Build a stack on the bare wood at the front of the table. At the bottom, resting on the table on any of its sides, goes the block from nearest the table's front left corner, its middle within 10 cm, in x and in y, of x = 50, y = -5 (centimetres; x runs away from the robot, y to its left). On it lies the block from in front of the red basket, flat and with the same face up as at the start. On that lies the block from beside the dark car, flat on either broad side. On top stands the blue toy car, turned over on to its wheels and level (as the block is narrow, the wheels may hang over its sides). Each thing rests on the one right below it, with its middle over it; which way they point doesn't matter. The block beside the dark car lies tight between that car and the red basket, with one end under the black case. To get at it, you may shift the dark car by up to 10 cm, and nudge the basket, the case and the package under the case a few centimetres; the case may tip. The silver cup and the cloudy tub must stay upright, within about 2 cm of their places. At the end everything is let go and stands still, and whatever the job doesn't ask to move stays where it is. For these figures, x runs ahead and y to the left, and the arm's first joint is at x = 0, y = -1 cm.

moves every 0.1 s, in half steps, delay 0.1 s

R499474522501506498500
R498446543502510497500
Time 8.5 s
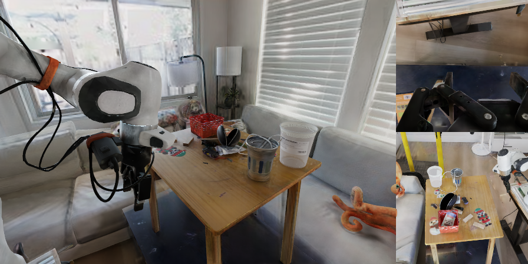C522 R452591352482597487441499581088e383485281

R498412582502518492500
R494386613502524492500
R496392646502528492500
R500408667502530492500
R507446682500530496500
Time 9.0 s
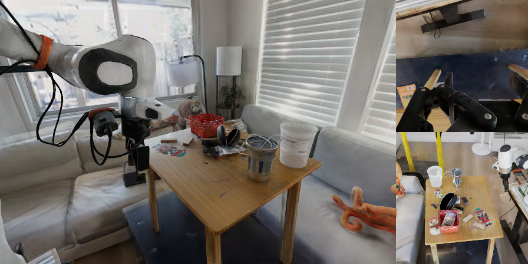C522 R452576370489599493451500587088e385484286

R514476694499530497500
R522498705499530497500
R525510711499530497500
R526514712502530497500
R529512712500528496500
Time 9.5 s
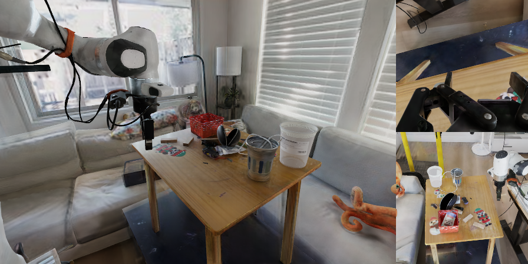C522 R454573404493600497468501595088e399481304

R530510710501528494500
R532508711502528492500
R532508704502528492500
R529508696501526494500
R526508661500522496500
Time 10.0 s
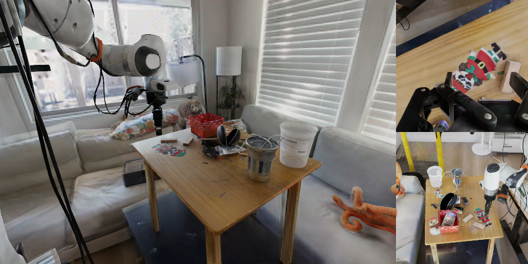C522 R457575438498600500483499598088e416485325

R522506629499518497500
R518502580497514498500
R514496543497508498500
R509490519496506500500
R506488506
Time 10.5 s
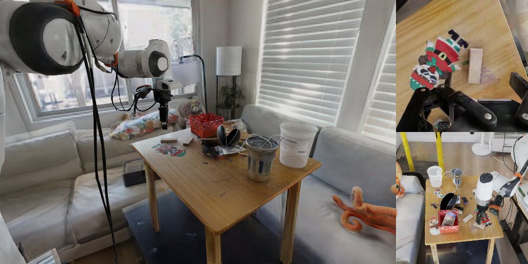C522 R460577454499600502489498599088e424492338

R503490502
R503492499
R502496501
hold
hold
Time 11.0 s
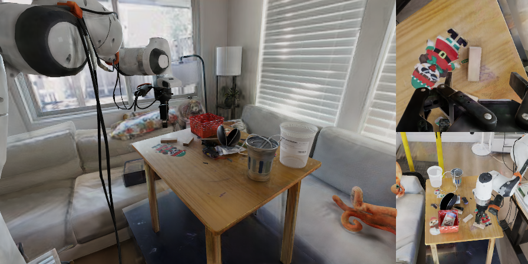C522 R460575454499600500491500600088e424493340

hold
hold
hold
hold
hold
R508532498501500498465
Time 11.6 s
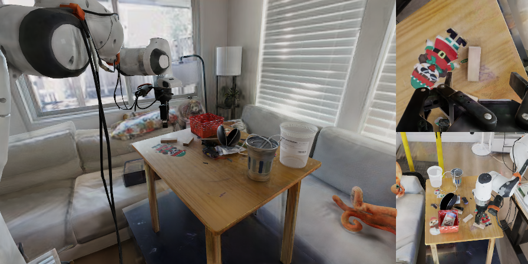C522 R460576454499600500491500600088e425494340

R513564498501500498465
R514582499501500498467
R511592502503500499477
R506582501503500499486
R502572501504500498495
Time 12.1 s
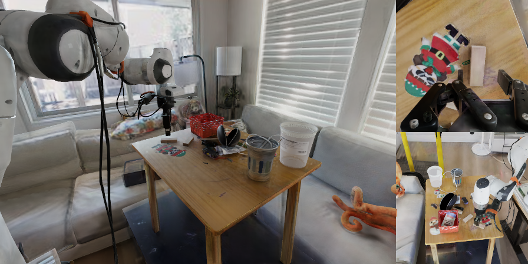C522 R462587454499600498491502600052e427495342

R500546500
R498524499
R498510499
hold
R499502497504500498460
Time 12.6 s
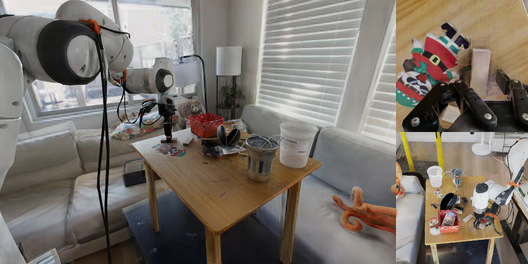C522 R462593455499600498491502600052e428497344

R499502497504500498460
R499502495503500499460
R499500495503502499460
R500498493501502498468
R500496493500500500475
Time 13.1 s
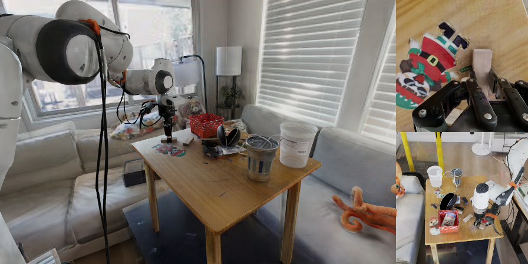C522 R462593455500600500492500600024e427496343

R499496495500500500475
R499498497500500500475
hold
hold
hold
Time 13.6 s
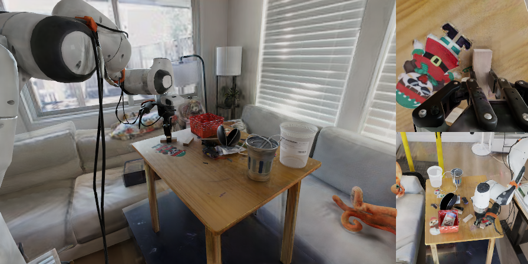C522 R462593454501600500492500600024e426495341

hold
R503468499
R502434497502504501490
R526420452501528503490
R543416407498552503490
R561440364498574503490
R567466338498584503490
R563488324499590506490
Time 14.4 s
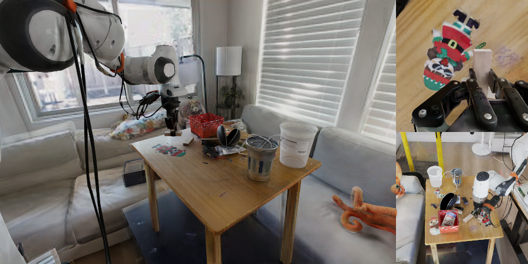C522 R475581437502600500528500596024e422489331

R560498322500592504490
R559502328502594504490
R557502332503594502490
R556500336503592502490
R557498339503592502490
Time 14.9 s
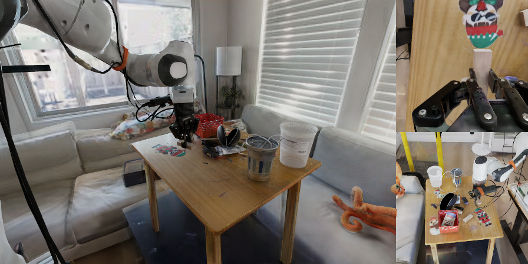C522 R490581404501600498577501563024e416483316

R554502353504586500490
R550506367504582500490
R531524407504560500490
R518542441504542500490
R504554477503524502490
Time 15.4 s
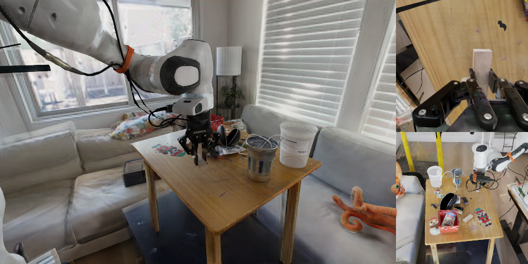C522 R499583382501600499596499527024e412481308

R498560496503514502490
R496542507503506502490
R500526512
R502510513
R504502514
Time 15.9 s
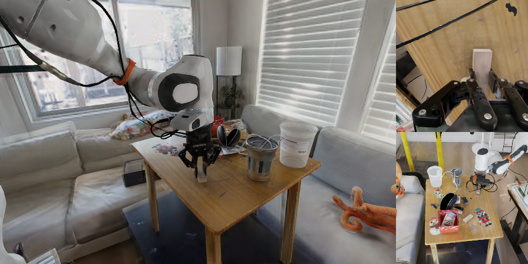C522 R498591380501600499597499522024e412481308

R504502514
R504502514
R505502512
R506502510
R507500508
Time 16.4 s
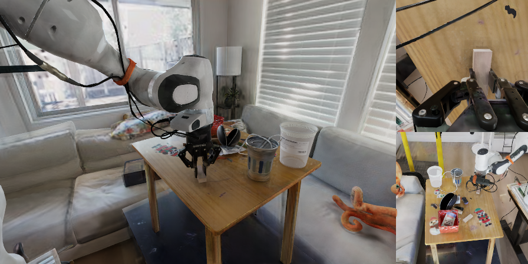C522 R498591381501600501598499521024e412481308

R505498507
R504498505
hold
hold
hold
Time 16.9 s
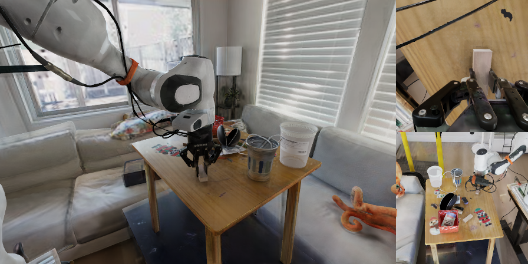C522 R499591382501600501598499521024e413481309

R498498496
R498498496
R498498496
R498498496
R497498498
R497498498
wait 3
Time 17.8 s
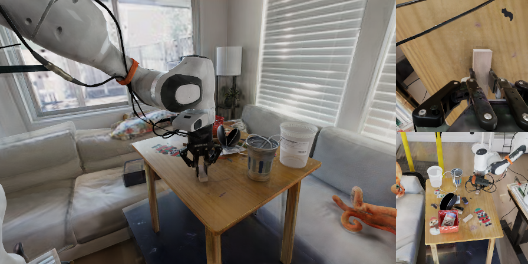C522 R499591381500600500598500522024e413481309

R499504497
R499510497
R500516496
R500522496
R500522496
R502520497
R501516498501500498526
R503512499501500498526
R503510499501500498526
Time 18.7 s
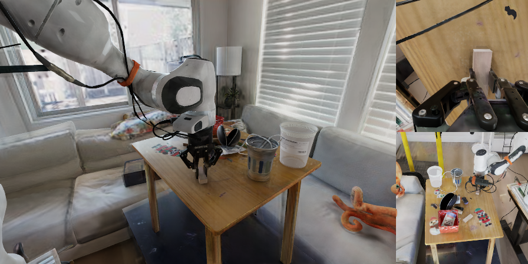C522 R499592381499600500598501522031e414481310

R503510499501500498519
R503510499501500498510
R503510499
R503506499
hold
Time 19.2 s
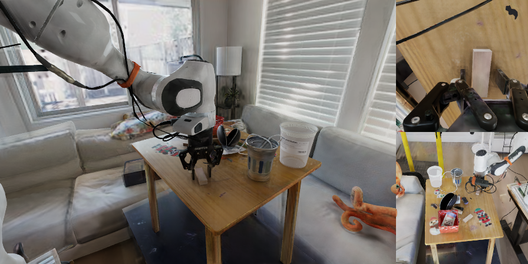C522 R499594381500600500598500522050e414481310

hold
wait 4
R496464495
R491432492
R483408513500474500500
R474396536500450500500
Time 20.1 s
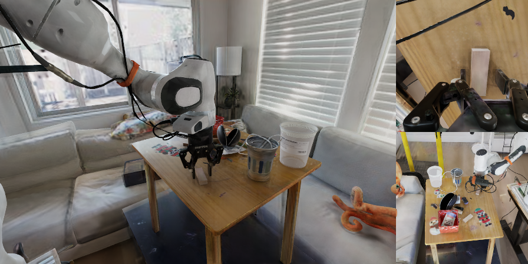C522 R499587382501600501596499528050e412481309

R471418562499428502500
R467446580496418502500
R469470584495416504500
R477486584495420504500
R484492583495420504500
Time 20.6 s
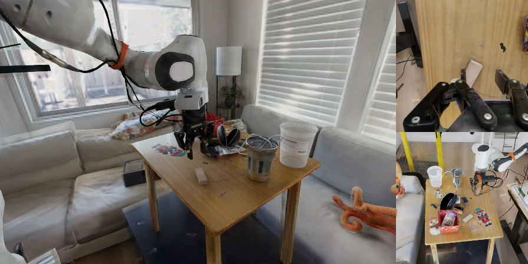C522 R495578393503600502574497567050e411481309

R487494582494420506500
R486492587494416506500
R486492591495412504500
R484492595495410504500
R483492597495410504500
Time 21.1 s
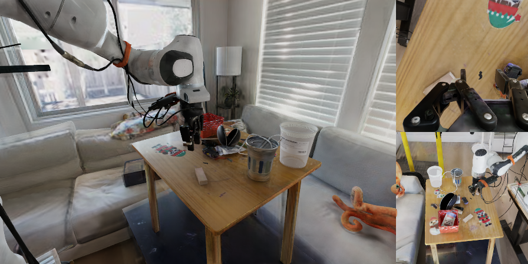C522 R492577408502600502529497596050e416483316

R483494597494408503500
R485494598494408503500
R486496596494408503500
R488496595493408500500
R491498594493408500500
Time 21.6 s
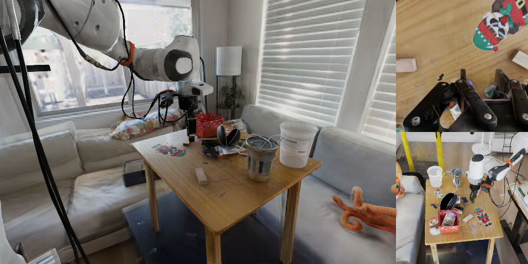C522 R489577425500600503471497596050e422486325

R491498594493408500500
R491498594493408500500
R491498594494408499500
R492500588494414499500
R494500582494422499500
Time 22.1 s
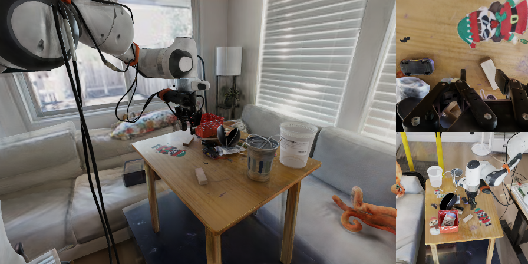C522 R486577441500600503423498563050e428491334

R494500573494432499500
R497498565494440499500
R501498547494460499500
R502498529494478499500
R503496515494490499500
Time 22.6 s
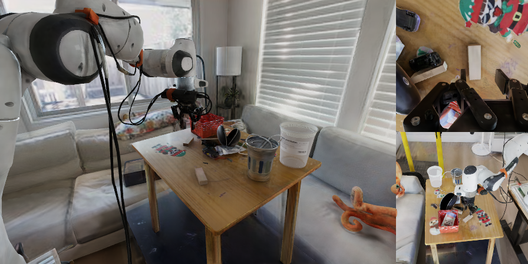C522 R485577451500600502406499534050e432496341

R502496508494496499500
R500494504494498499500
R498496503
R498498503
R500500504
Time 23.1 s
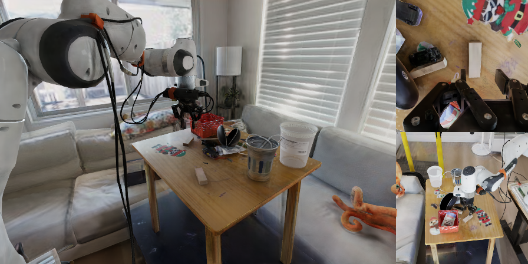C522 R485576451500600500405500532050e433498343

hold
hold
hold
hold
hold
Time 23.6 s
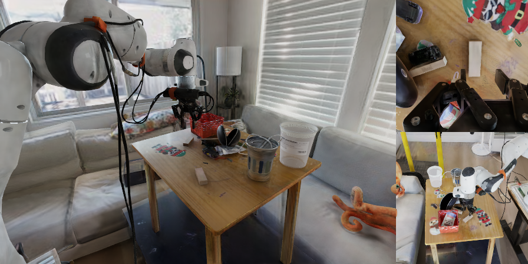C522 R485577452500600499405500532050e433499344

hold
hold
hold
hold
hold
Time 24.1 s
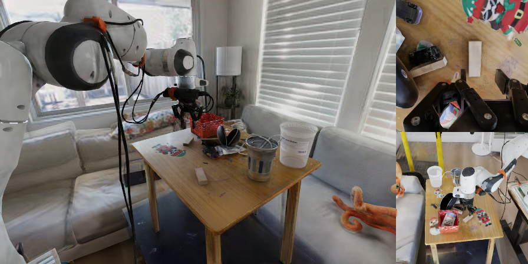C522 R485577452500600499405500533050e433499344

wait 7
R498530496500496500486
R497560494500492500486
R499578495503492499489
R502584497503492499500
R505578499503492499500
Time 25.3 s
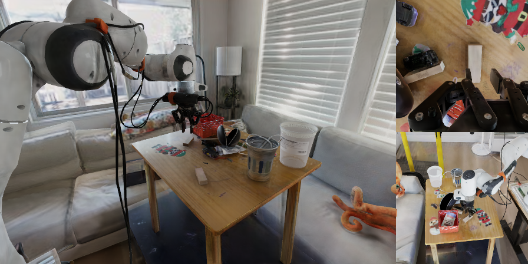C522 R484585451500600498405500531036e433499344

R507570500503494499500
R511548502504494500500
R510530503504496500500
R512520503504496500500
R511516504
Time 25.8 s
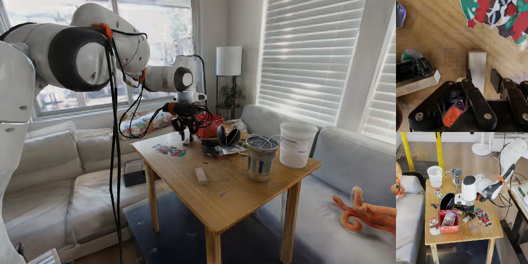C522 R483592450500600498405501531036e434500344

R511512504504496500463
R510512506504496500463
R507510504503496499466
R505508503502498501475
R502508501502498501475
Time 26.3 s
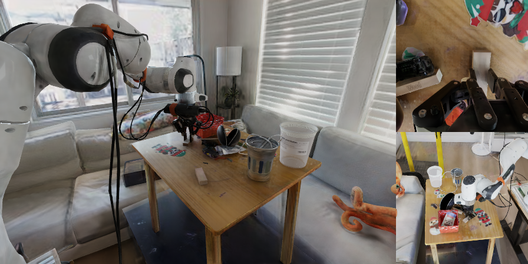C522 R485592451501600499404501529024e434500344

R502508501502500501475
R500508500
R498508499
R498508499
R498508499
R498476496
R497444494499500502490
R506424450499490502490
R513406406499480502490
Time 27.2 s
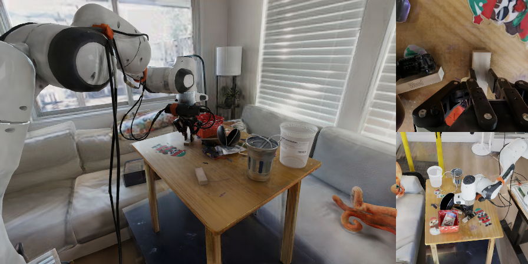C522 R487589450501600501403501526024e433497340

R518416358498472503490
R516438322496468502490
R510460304496466502490
R506474300497464501490
R503480305500464500490
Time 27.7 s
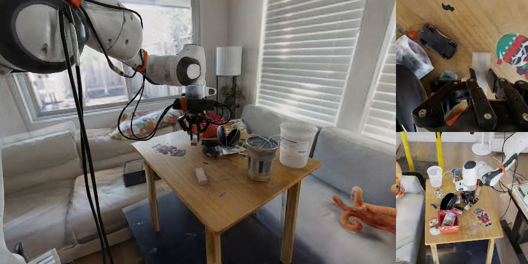C522 R495582421499600499400499505024e427489327

R503482309501464498490
R503482316503464499490
R502480323504464498490
R499494356504470498490
R495506386504476498490
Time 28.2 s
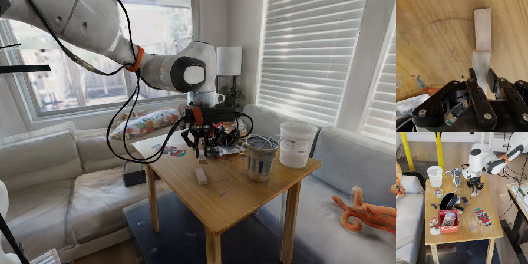C522 R500583391499600498401499485024e417483314

R487522432504484498490
R483532465503490499490
R484520488
R487504499
R489492503
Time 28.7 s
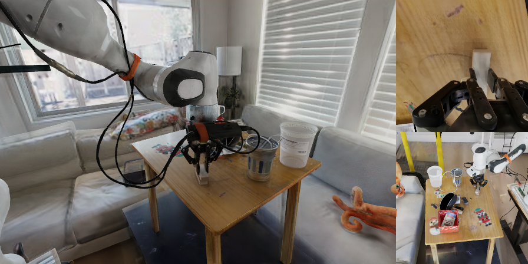C522 R499589381500600499402499478024e413481310

R489492503
R489492503
R492492502
R494492503
R496492502
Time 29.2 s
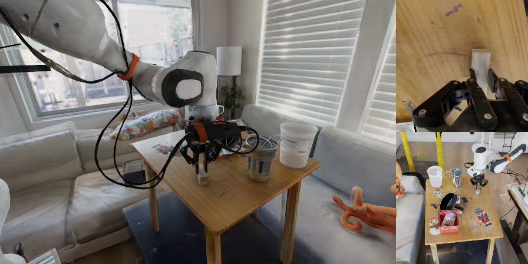C522 R498588381499600500403499478024e412481309

R499492502
R500494500
hold
hold
hold
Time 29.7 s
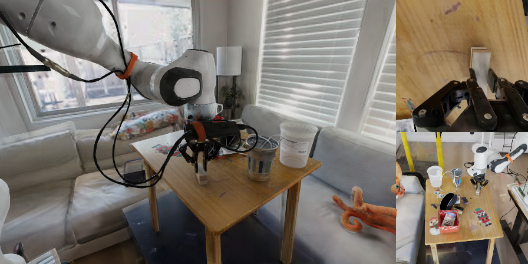C522 R498588382500600500403500477024e411481309

hold
R502508501
R503516502
R503514502
R505514503
R507510504500502500526
R509510505501502498526
R509508505501502498526
R509508505501502498519
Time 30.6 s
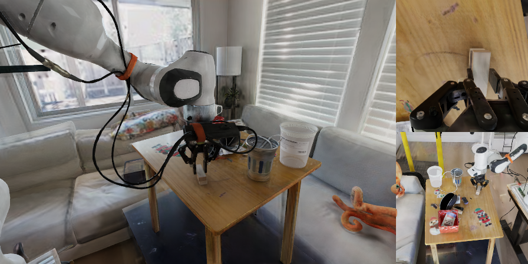C522 R498588381500600500403500477044e412481309

R509508505501502498510
R507508504
R505506503
R503502502
hold
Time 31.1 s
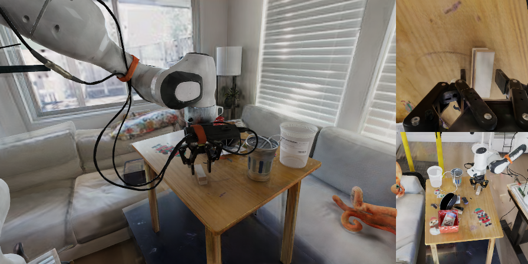C522 R499590382500600500402500478050e412481309

hold
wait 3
R495460497
R490424494
R483410525508524493500
R477408556519548488500
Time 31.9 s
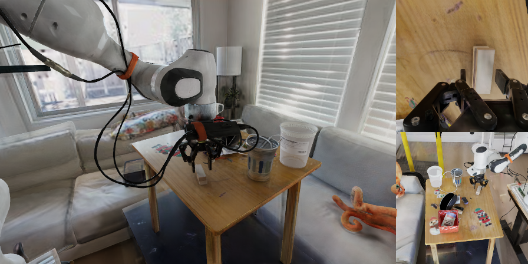C522 R499584383502600502402502481050e410481309

R470436587527568481500
R471466606533578480500
R472494611534582478500
R476508609535584479500
R481512600534580478500
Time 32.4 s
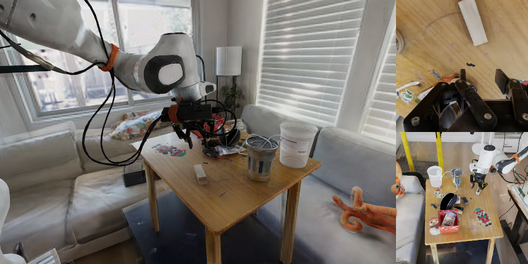C522 R496575406523596517408515535050e405481309

R488512592531576479500
R493512587528572479500
R498512582527568481500
R502510580526564483500
R504506584526562483500
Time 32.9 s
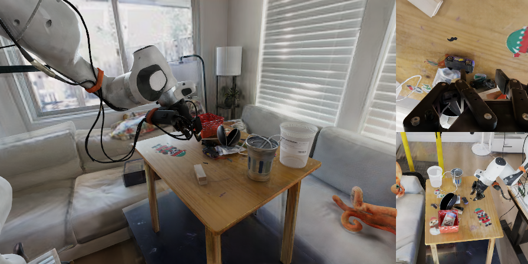C522 R493576420543588519432517572050e406481313

R507504587528562484500
R508504593528564484500
R509504596528568484500
R510504601526572483500
R510504594523564484500
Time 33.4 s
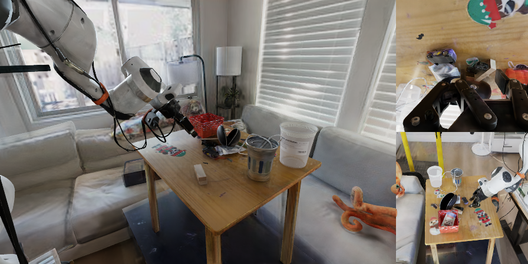C522 R492576435560579514468507595050e415484321

R509506584520554486500
R512508558511534493500
R516506532505520496500
R517504515499510497500
R514500504498506496500
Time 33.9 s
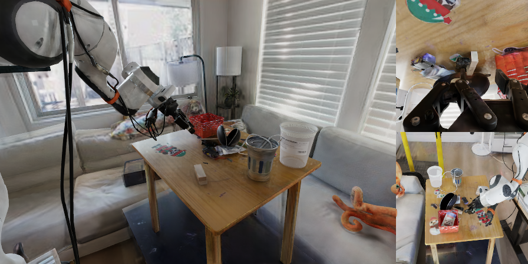C522 R492577445565575508490498599050e424488330

R509498501
R505500499
hold
hold
hold
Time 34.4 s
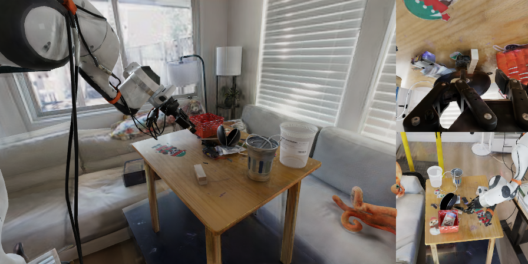C522 R493577445567574506492500600050e425489331

hold
hold
hold
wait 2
R503522502501500494490
R506546506501504487490
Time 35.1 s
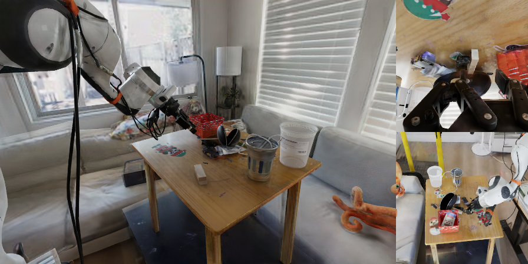C522 R494577446568573505492500600044e426490333

R508572507501506482493
R508590507500508479500
R516576505500506484500
R525556501502504489500
R537528501
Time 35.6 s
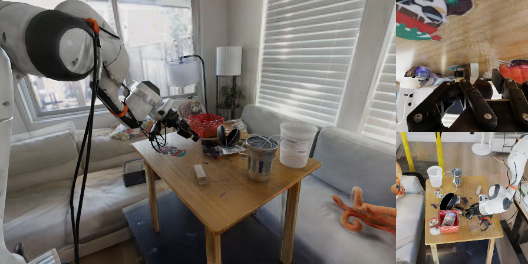C522 R496591447576565503495501600040e430494338

R544506500
R543498502
R540500503
R526504503
R516506505
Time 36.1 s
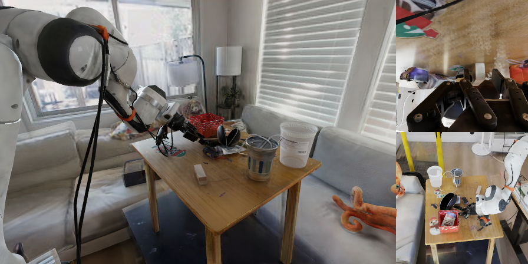C522 R503590446578563501498500600040e432496339

R506508506500496504500
R501506505500494504500
R501506505500494504460
R501506505500494504460
R501506503500496504462
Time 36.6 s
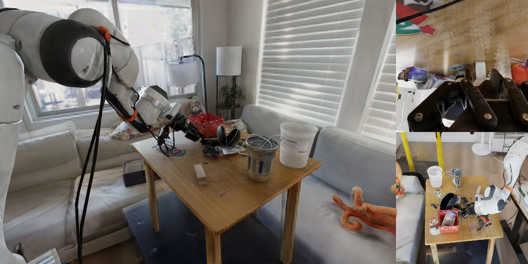C522 R504590446577563502497500600028e432496340

R502504501500496504471
R500502500499498502480
R497502501499498502485
R496502500499500502485
R496502500500500500485
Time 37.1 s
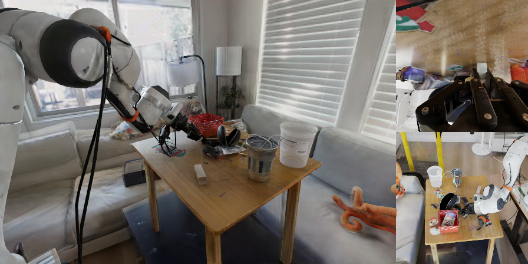C522 R505591447577564503495500600014e433496339

R496502500
R497502498
R497502498
R498502496
R476500493
R455498490
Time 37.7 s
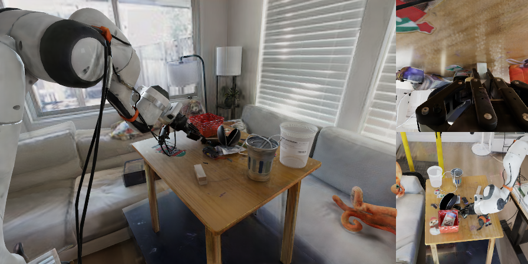C522 R504591447577564504495500600014e432496339

R429474486500500500490
R413452479500498500490
R388444446500486500490
R373440412500472496490
R365454382499458495490
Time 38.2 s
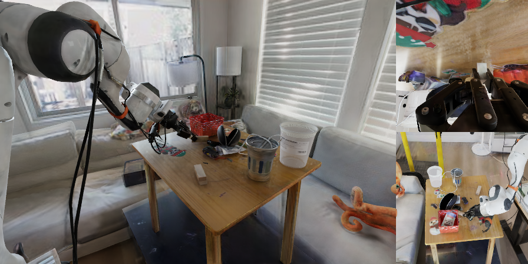C522 R488587448574566511487499599014e425491334

R367466355499452495490
R388482351497458494490
R410492361498464492490
R447504397501478491490
R478516431500488493490
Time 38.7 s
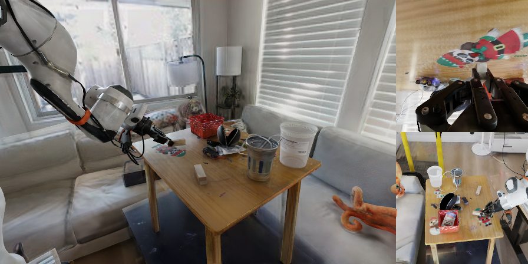C522 R466587430569566530460500592014e406482317

R497518461503496495490
R507520481
R507510492
R506502497
R504500498504502500529
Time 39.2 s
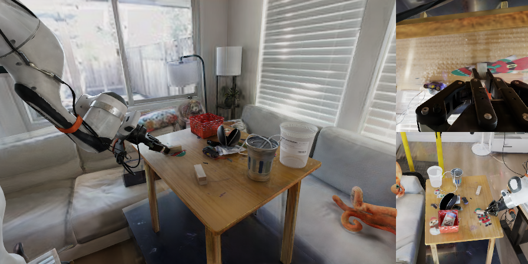C522 R465591426570565531458502591014e401481314

R504500498504502500529
R504500498504502500529
R505498499504502500520
R505496499504502500512
R503496499
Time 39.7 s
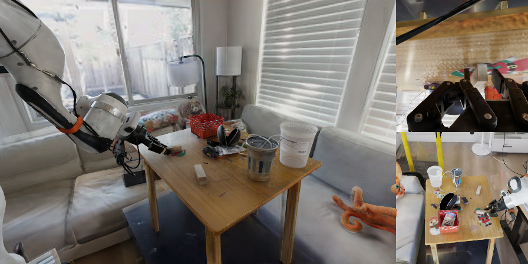C522 R465591426570564531458501591043e402481314

R503496499
hold
hold
hold
hold
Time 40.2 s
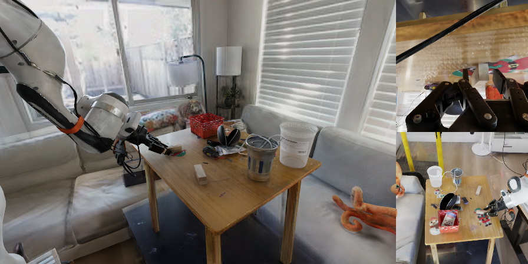C522 R466591426570564532459500591043e401481313

R498496499
R498496499
R487468495
R477442489501502503500
R476436486506512517540
R481438482510520531540
R491458483517530547540
R502480485520536558533
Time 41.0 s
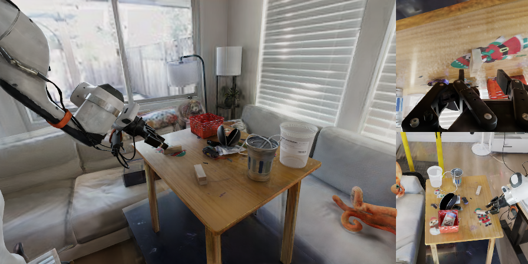C522 R463582425563571530468488594063e397481308

R508496491521538568524
R507506495522540573516
R506508501523542576507
R505506507523542576500
R502508513525540577500
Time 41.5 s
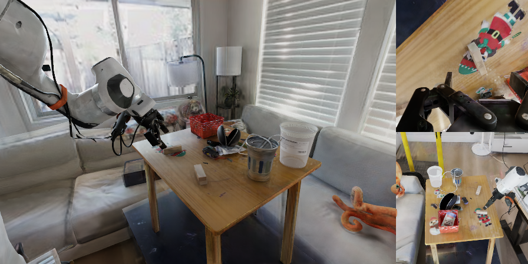C522 R467579423536588531507465593088e399480303

R501510514524540579500
R500514516521540579500
R499512518523540580500
R497510521523538580500
R496508523524538581500
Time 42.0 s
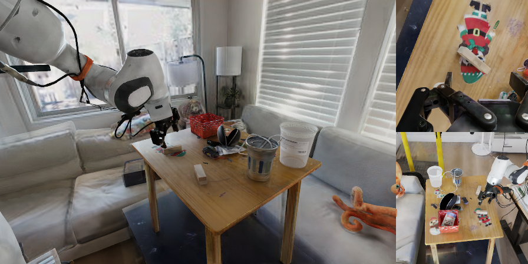C522 R471579422501590544556463574088e405480303

R495504525526538582500
R494502526526538582500
R495500529528536579500
R496498530527534576500
R496498530524528562500
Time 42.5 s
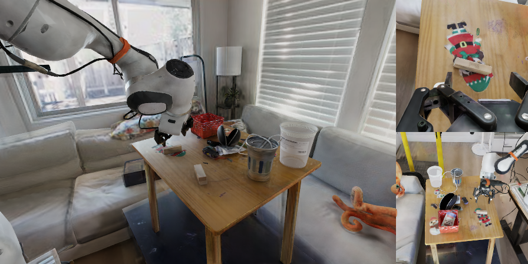C522 R472579422477574563587487548088e410481305

R496496527521520552500
R494496526513510533500
R490496524508502521500
R489496523506498513500
R486496524506496510500
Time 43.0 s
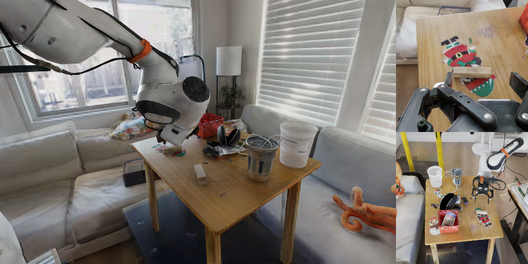C522 R473579423472567569592497540088e412481307

R487498522504496509500
R487498522504494509500
R492500518503496506500
R496502514
R500504507
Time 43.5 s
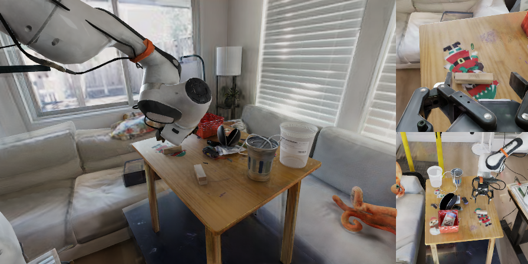C522 R472578425469565570591500541088e413481308

hold
hold
hold
R498498496
R498498496
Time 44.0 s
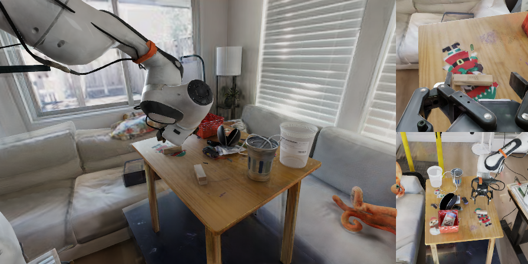C522 R472579426468564570591500541088e414481310

R498498496
R498498496
R498498496
R497498498
R497498498
R497498498
R498498496
R498498496
hold
R498502496
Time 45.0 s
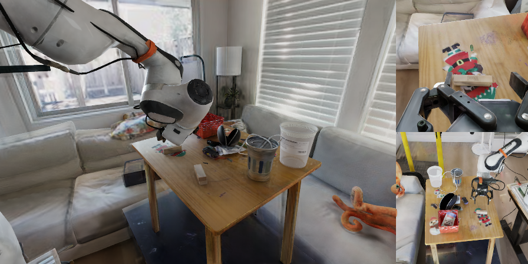C522 R472578426468564570591500542088e414481309

R499502497
hold
hold
hold
R497526505500504500500
R494552510500506500500
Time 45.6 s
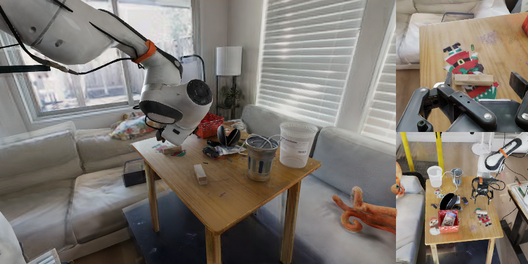C522 R471578426468564570591500541088e414481310

R494568515500506500500
R495576516
R501574519
R504568521
R505550519
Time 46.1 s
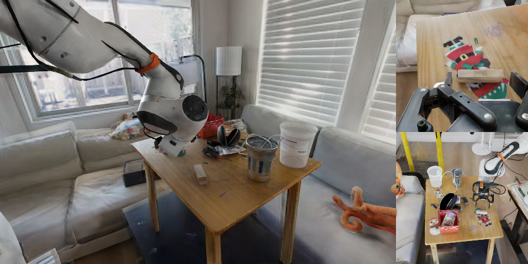C522 R469589426469563571592501539088e415482313

R506534517
R507518516
R509510517
R509508517
R509508517
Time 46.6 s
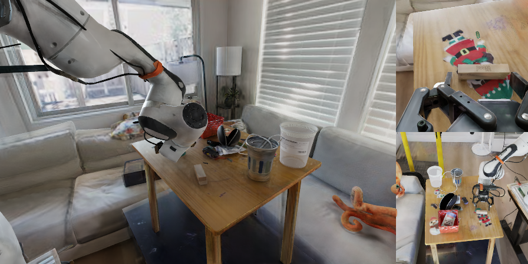C522 R469592427469563571592501539088e417483315

R508508514498502496460
R507508511499502497460
R506506506498500499460
R505502503500500500460
R503504499500500500460
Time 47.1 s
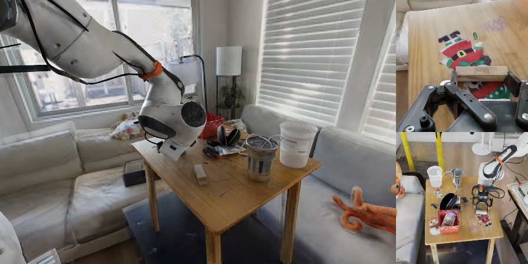C522 R470592429471564571592500538074e417483316

R502504497500500500460
R502504497500500500460
R502504497
R502504497
R499504497
R499504497
R499476497496496495490
R499448497493492489490
R505418487486480473490
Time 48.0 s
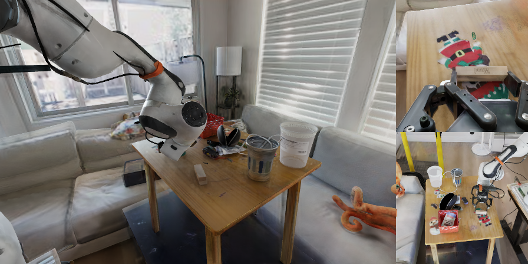C522 R471592429471565570592498540074e416483315

R509390477480474463490
R518394457475468451490
R524410440471462443490
R528442424469460438490
R532466417467458437490
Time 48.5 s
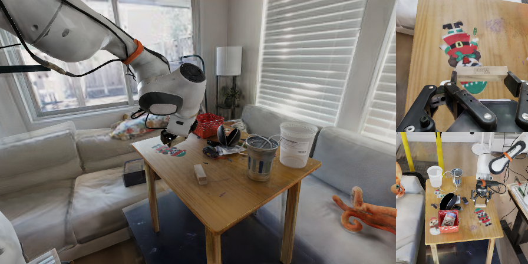C522 R477579420482585549572478565074e412481308

R539480414466458436490
R541486410467458434490
R540488408466456431490
R539486405469454431490
R538484404469452431490
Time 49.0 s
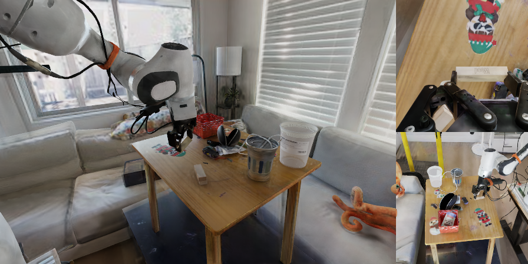C522 R487579407508596527539472588074e406480302

R539482402469452431490
R537480401467452430490
R537480401467452430490
R536480403467452430490
R536482403469452431490
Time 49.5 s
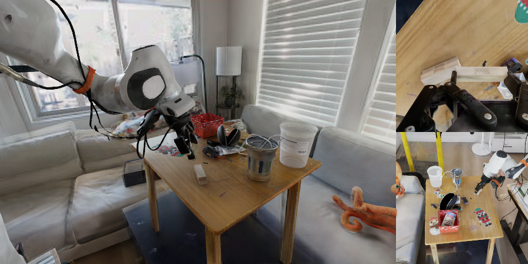C522 R495578394539591515503482598074e400480298

R530494413473456440490
R523506421476464446490
R510522443484478463490
R501532463493488477490
R493520480496496486490
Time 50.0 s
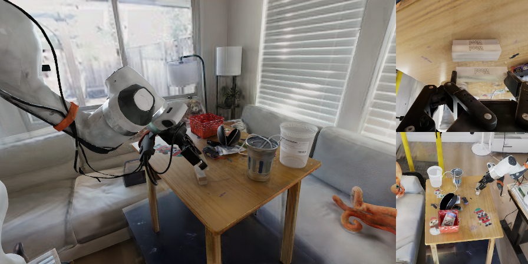C522 R501582382560579514478499597074e393481297

R494506490501500491490
R499494495501502494490
R500490496501502494490
R500490496501502494490
R500490496501502494490
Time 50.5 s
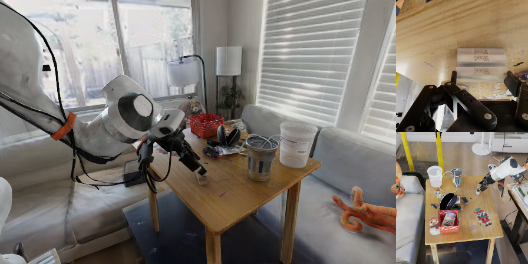C522 R500584382561578515477500597074e392481299

R500490496
R500490493
R499490495
R499492495
R498496496
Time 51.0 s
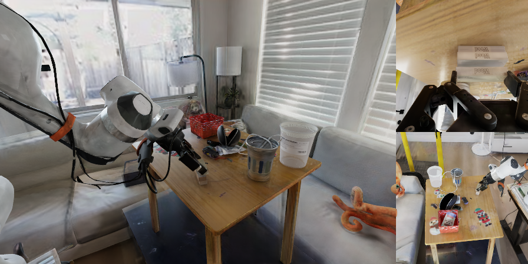C522 R500583381563577515477500597074e390481299

R498500496
hold
hold
hold
hold
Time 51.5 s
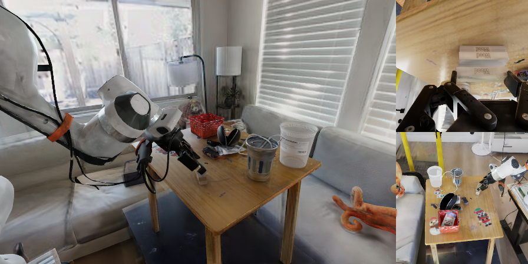C522 R500583381563577514478500597074e389481299

hold
R500506507
R502510513
R502516513
R502522513
R503520511
R506514510
R506510510501500503514
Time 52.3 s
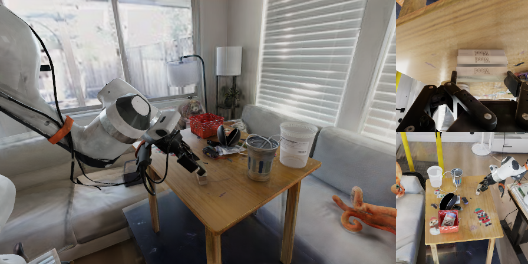C522 R499585381563576514478500597074e390481300

R506506510501500503513
R506504510499498502513
R506504510500498500508
R506502510
R507502508
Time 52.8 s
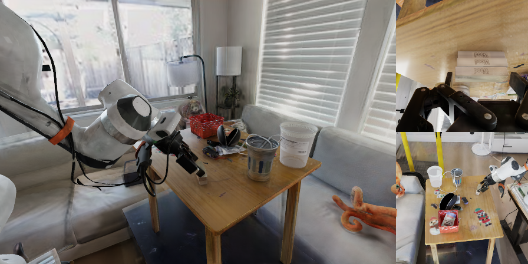C522 R499586382563576514477500597087e391481301

R506502506
R502500504
hold
hold
hold
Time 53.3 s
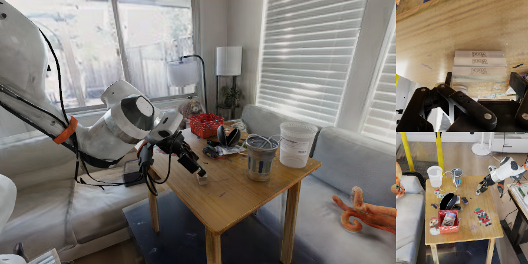C522 R500586383563577515477500597087e391481300

R486468492
R471438486
R478428526497480505500
R486432564493460508500
R504462604488440512500
R526494631486430515500
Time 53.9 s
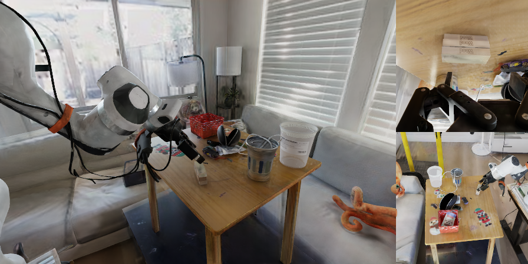C522 R498575391559577524463499593087e393481298

R537518640485430517500
R544532644485434517500
R539534623487444514500
R533528603489454510500
R522520566493470505500
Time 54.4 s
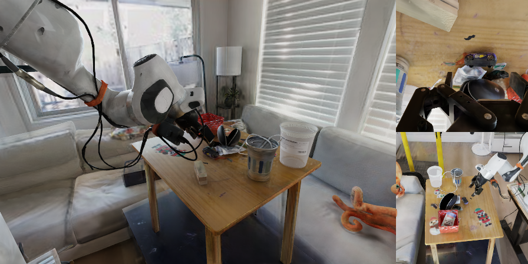C522 R505577414539584538431499572087e410481305

R511512537495482501500
R501506514496490502500
R495502504498492503500
R493502500498494503500
R491502499498494503500
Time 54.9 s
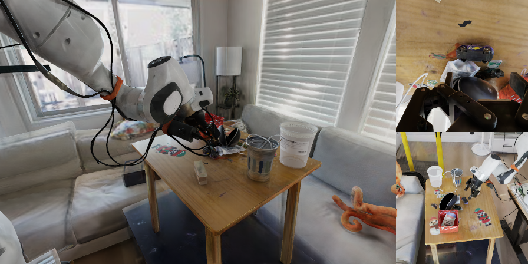C522 R507578418538584539428500569087e414481310

R491504499
R492504498
R495502497
hold
hold
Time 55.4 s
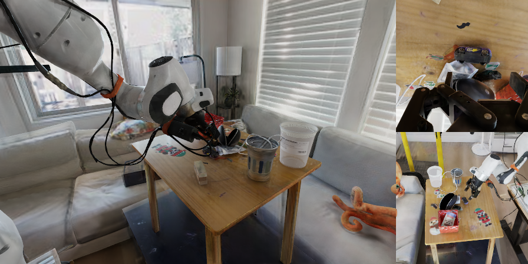C522 R506578418536585539426500567087e414481310

hold
hold
R508522498500494500500
R516548496500486500500
R521566500500486500500
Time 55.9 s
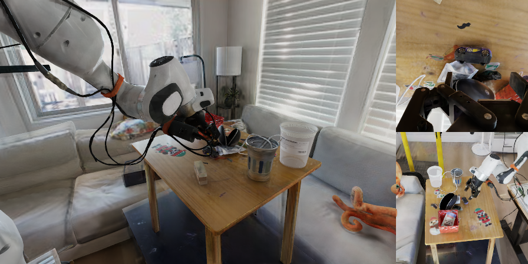C522 R506580417533586540424499565087e415482312

R524578507501490498500
R522578513500496496500
R520572517501498494500
R519550516501500494500
R516528512501500494500
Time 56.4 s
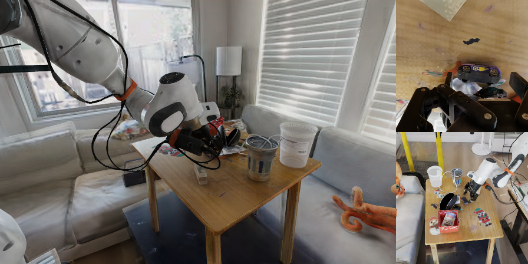C522 R508592418530586541421498562087e418483318

R515512511501500494500
R511502509
R509500508
R510502506
R509504505502502497460
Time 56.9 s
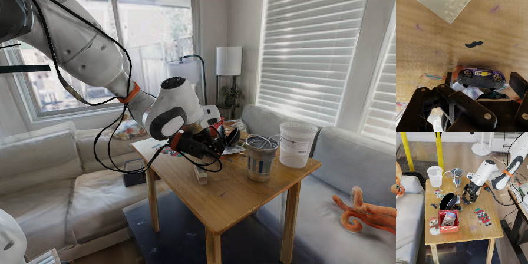C522 R509593419532585541421500561087e419484320

R505506503501502498460
R504504500501502498460
R504502498500502500460
R502500497500502500460
R502500497499502502460
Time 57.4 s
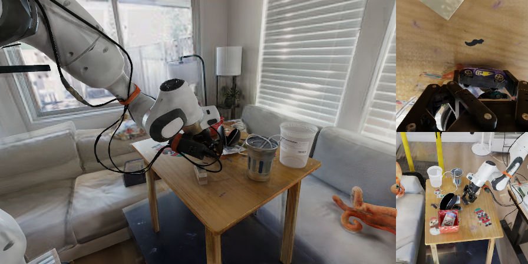C522 R509593419533585542421500562069e419484321

R501500498499500502460
hold
hold
hold
hold
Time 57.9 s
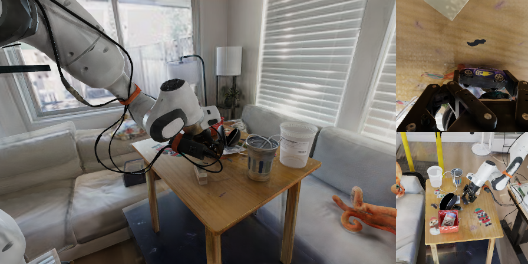C522 R510593419533585542421500562069e419484321

R496480500498506508490
R496460500496512514490
R483446497495528532490
R469436493494542545490
R450446490493554556490
R441462491490558561490
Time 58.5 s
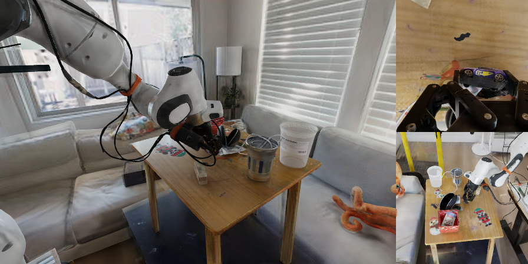C522 R506587420521592534435487575069e419484319

R435480492489562563490
R433492496488562565490
R433496500489564566490
R437500505488564567490
R440502507488564567490
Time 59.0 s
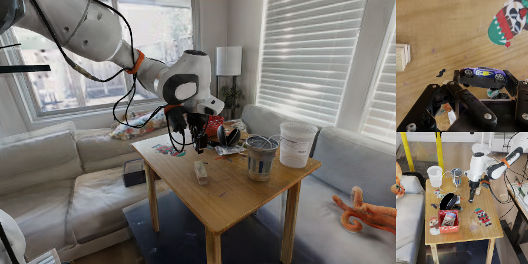C522 R493585418492597524477475594069e419484319

R443502506488564567490
R443502506488564567490
R443500506488564567490
R440498507488564567490
R440496507487564566490
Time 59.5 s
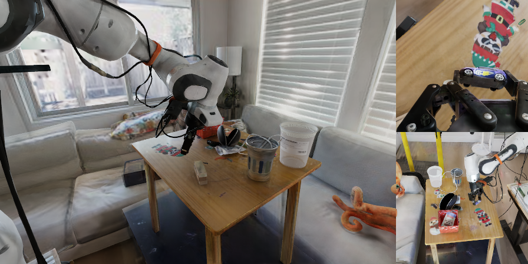C522 R481586418461588527525482595069e423486323

R443500506488560565490
R446506505488558560490
R461524503491542543490
R473540498493526528490
R484540495495514516490
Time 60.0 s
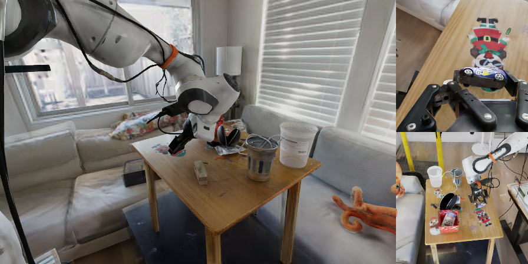C522 R473588419444574536555501584069e426487325

R488536497498510508490
R492520498500508504490
R496510500501506503490
R498502499502506501519
R498504499502506501519
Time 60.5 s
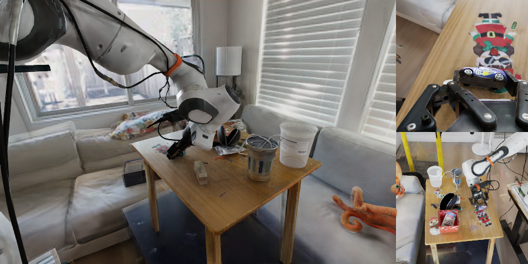C522 R472592419442573536556504583069e427488327

R498504499502506501519
R497504498502506501513
R499504497500504500505
R498502496
hold
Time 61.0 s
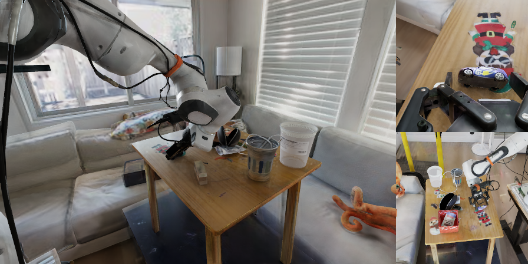C522 R472593419442572537558504582087e427488327

R497496501
R497496501
R496494500
R496496500
R498498499
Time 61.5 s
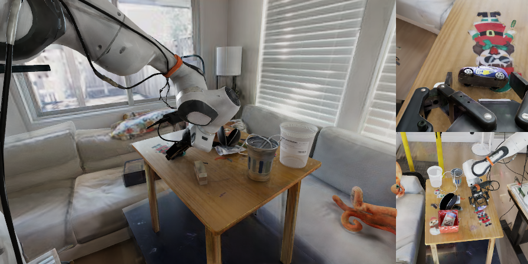C522 R472593419442572538558504582087e426488326

R499482495492502490500
R498466492484502479500
R495454488469504461500
R492446486460504449500
R493454489452506439500
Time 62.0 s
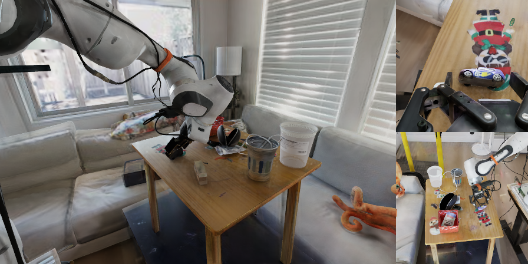C522 R472588418454584529560504580087e422486323

R494468494450506436500
R500486496449506433500
R508496498449508433500
R513502501447508432500
R517500503447508432500
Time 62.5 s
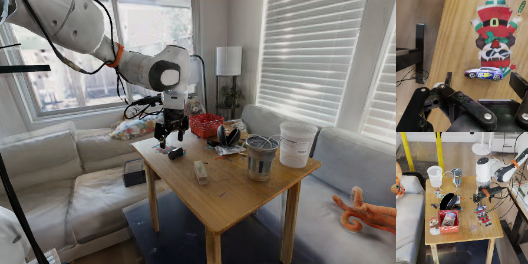C522 R470583417494600500564504576087e414483319

R522494506448508435500
R525492508449508437500
R528494512456508449500
R530496513462508457500
R528498512474506473500
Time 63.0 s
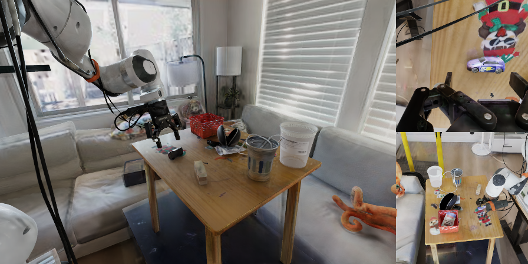C522 R470582417529592474568499574087e412484324

R526496511481504484500
R525494508489502491500
R522492506491502495500
R520492505491502495500
R519494504491502495500
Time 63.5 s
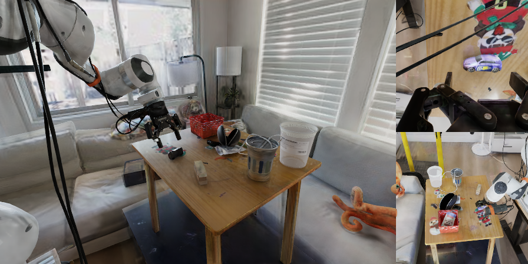C522 R471582417534589470569499573087e412486329

R516498505493502496500
R510502506
R507504504
R503502502
hold
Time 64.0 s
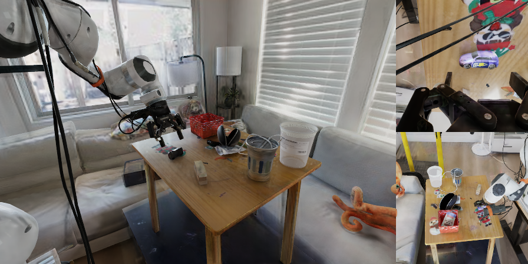C522 R473582418535587466569500572087e413487332

hold
R497496498
R498498496
R498498496
R498498496
R498498496
R498498496
R498498496
R498498496
R498500496
R498502496
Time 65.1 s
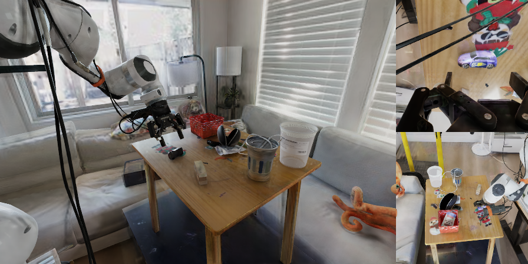C522 R473581418535588467569500572087e413487332

R498502496
R498502496
R498502496
hold
hold
hold
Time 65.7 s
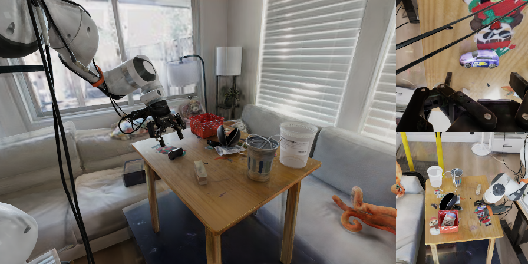C522 R473582417535587466569500572087e413487332

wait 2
R504508500490498489500
R507514500478498478500
R511522497467498465500
R512532503461498459500
R513544510466500466500
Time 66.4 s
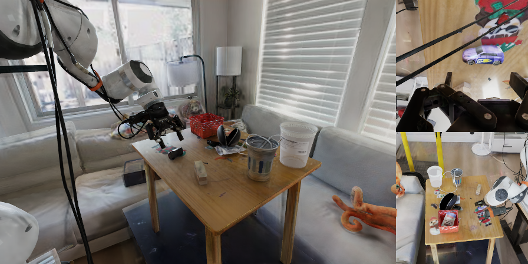C522 R474583414546578458568500574087e412488335

R517548515476500474500
R520548514484502484500
R521542512492502490500
R516526512494502494500
R515512514
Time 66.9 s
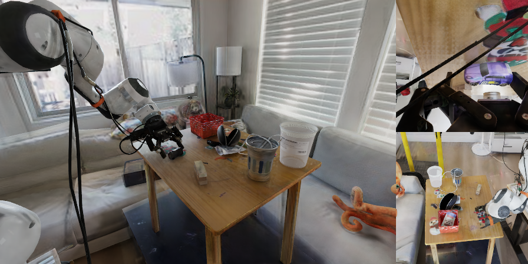C522 R475592414554568450568501574087e412492343

R514504515
R513500517
R512500516
R511502513
R507504508498500499460
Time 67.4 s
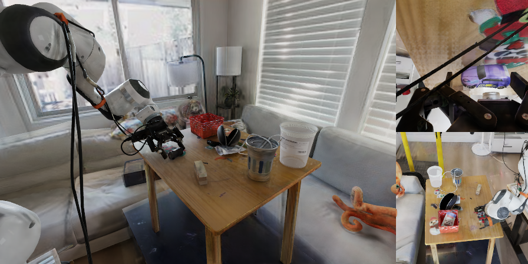C522 R476592415554568450568500573087e412493345

R502502504498500499460
R499500502498500499460
R498496499498500499460
R497496498500500500460
R499498497500500500460
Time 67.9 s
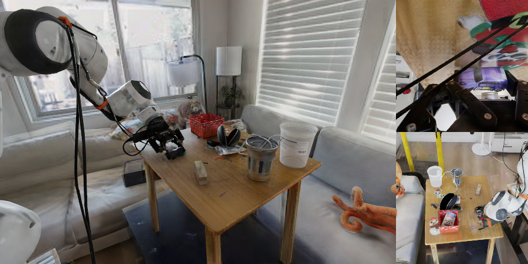C522 R476593416555567449568500573068e412494346

R499498497499500502460
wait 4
R498464499508502507490
R498428499516504509490
R504400486537508524490
R508384470556512535490
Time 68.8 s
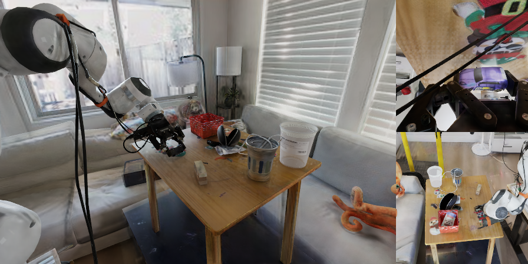C522 R477584417550573453570497571068e412491338

R519410451573516545490
R527444435583516548490
R526480420586518548490
R521504417586518548490
R515512419587518546490
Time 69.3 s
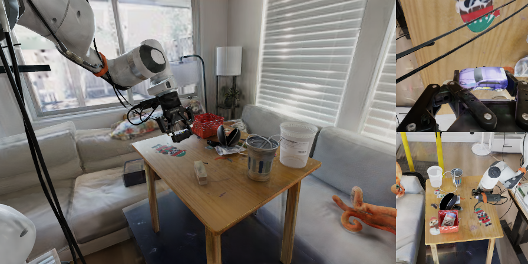C522 R485573409524596487579489560068e413483316

R512512424587520546490
R511508425586520543490
R514502429586522543490
R514500432586522543490
R518496434586524543490
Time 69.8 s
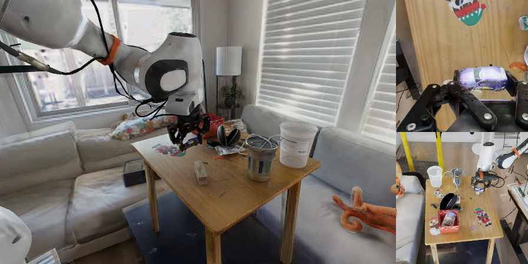C522 R492575396495593536590488543068e412481294

R518496437586524543490
R521494440583524544490
R518504450575522539490
R513512459567518537490
R502528476545512526490
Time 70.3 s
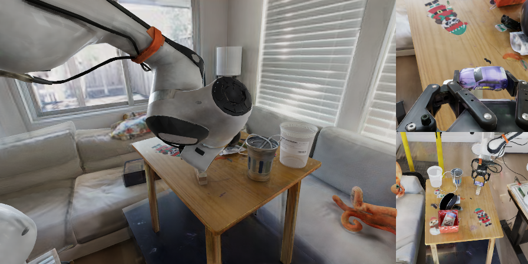C522 R498576383481558580597496525068e416484281

R496542491526508515490
R494534503511506509490
R493526508503504506490
R496516507
R499510502
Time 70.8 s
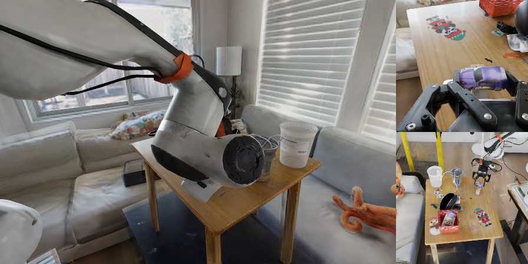C522 R497580383480550584597498524068e420485279

R503506499
R504504498
R502504497
R501504498
hold
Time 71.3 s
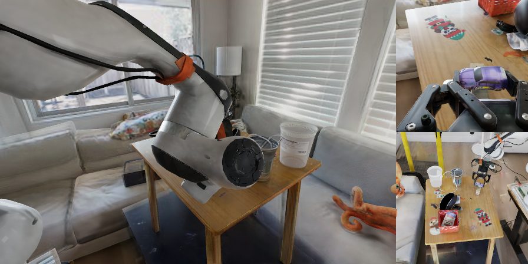C522 R498581383481550585597499523068e420485280

R497502501
R497502501
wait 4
R499504502
R501510503
R500514504
R502518504
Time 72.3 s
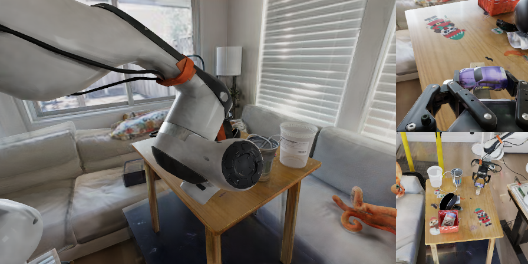C522 R498582383481549585598501522068e421485281

R501514503
R502510501
R503506499500498496519
R503502499500498496520
R503500499500498496520
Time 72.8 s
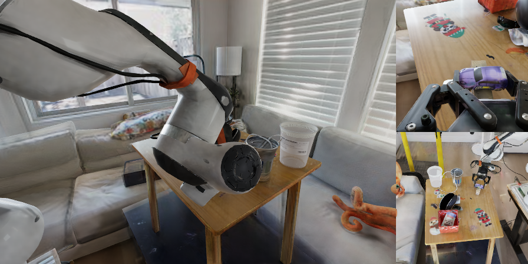C522 R497584383480550585598502522074e421484283

R503500499500498496513
R503500499499498497505
hold
hold
hold
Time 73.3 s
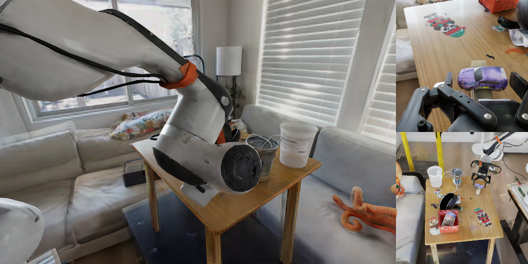C522 R498584383480550584597500523087e421484283

hold
hold
hold
hold
R498468480
R494436462
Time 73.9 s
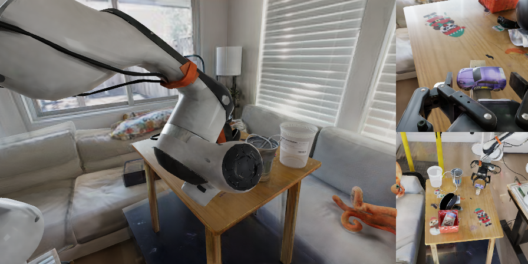C522 R498584383480550584597500523087e420485282

R501390447
R507352441
R509356449506504501500
R506376457506504501500
R496424475
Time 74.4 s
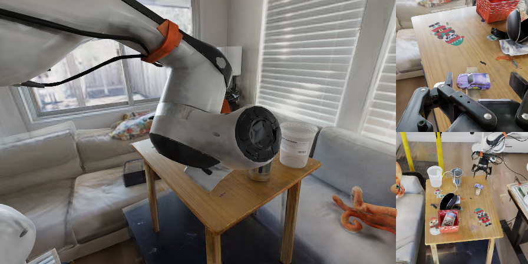C522 R501562374481549585597499523087e413486273

R491462488
R489486496
R489496498
R490498497
R493496496
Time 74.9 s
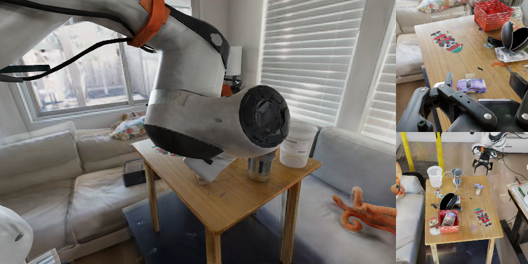C522 R500560374480549585597500523087e411487269

R496496495
R498496496
R497498498
hold
hold
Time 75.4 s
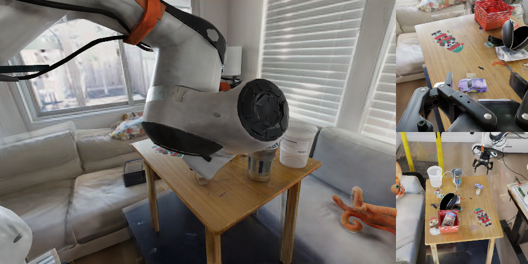C522 R500559373480550585597500522087e410487269

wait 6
R504502500
R504502500
hold
hold
hold
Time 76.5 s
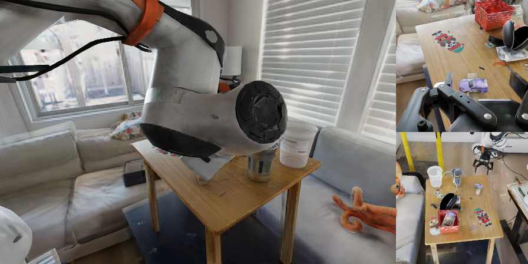C522 R500559373481549585597500522087e410487268

hold
hold
hold
hold
hold
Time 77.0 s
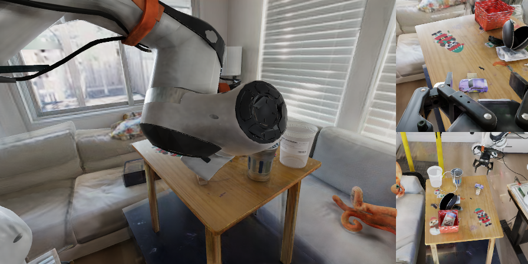C522 R500559373481550585598500522087e410487268

hold
hold
hold
hold
hold
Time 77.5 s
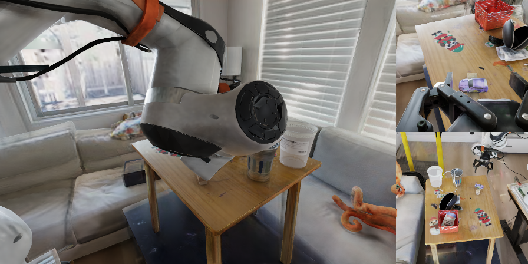C522 R500559373481550585598500522087e410487268

done
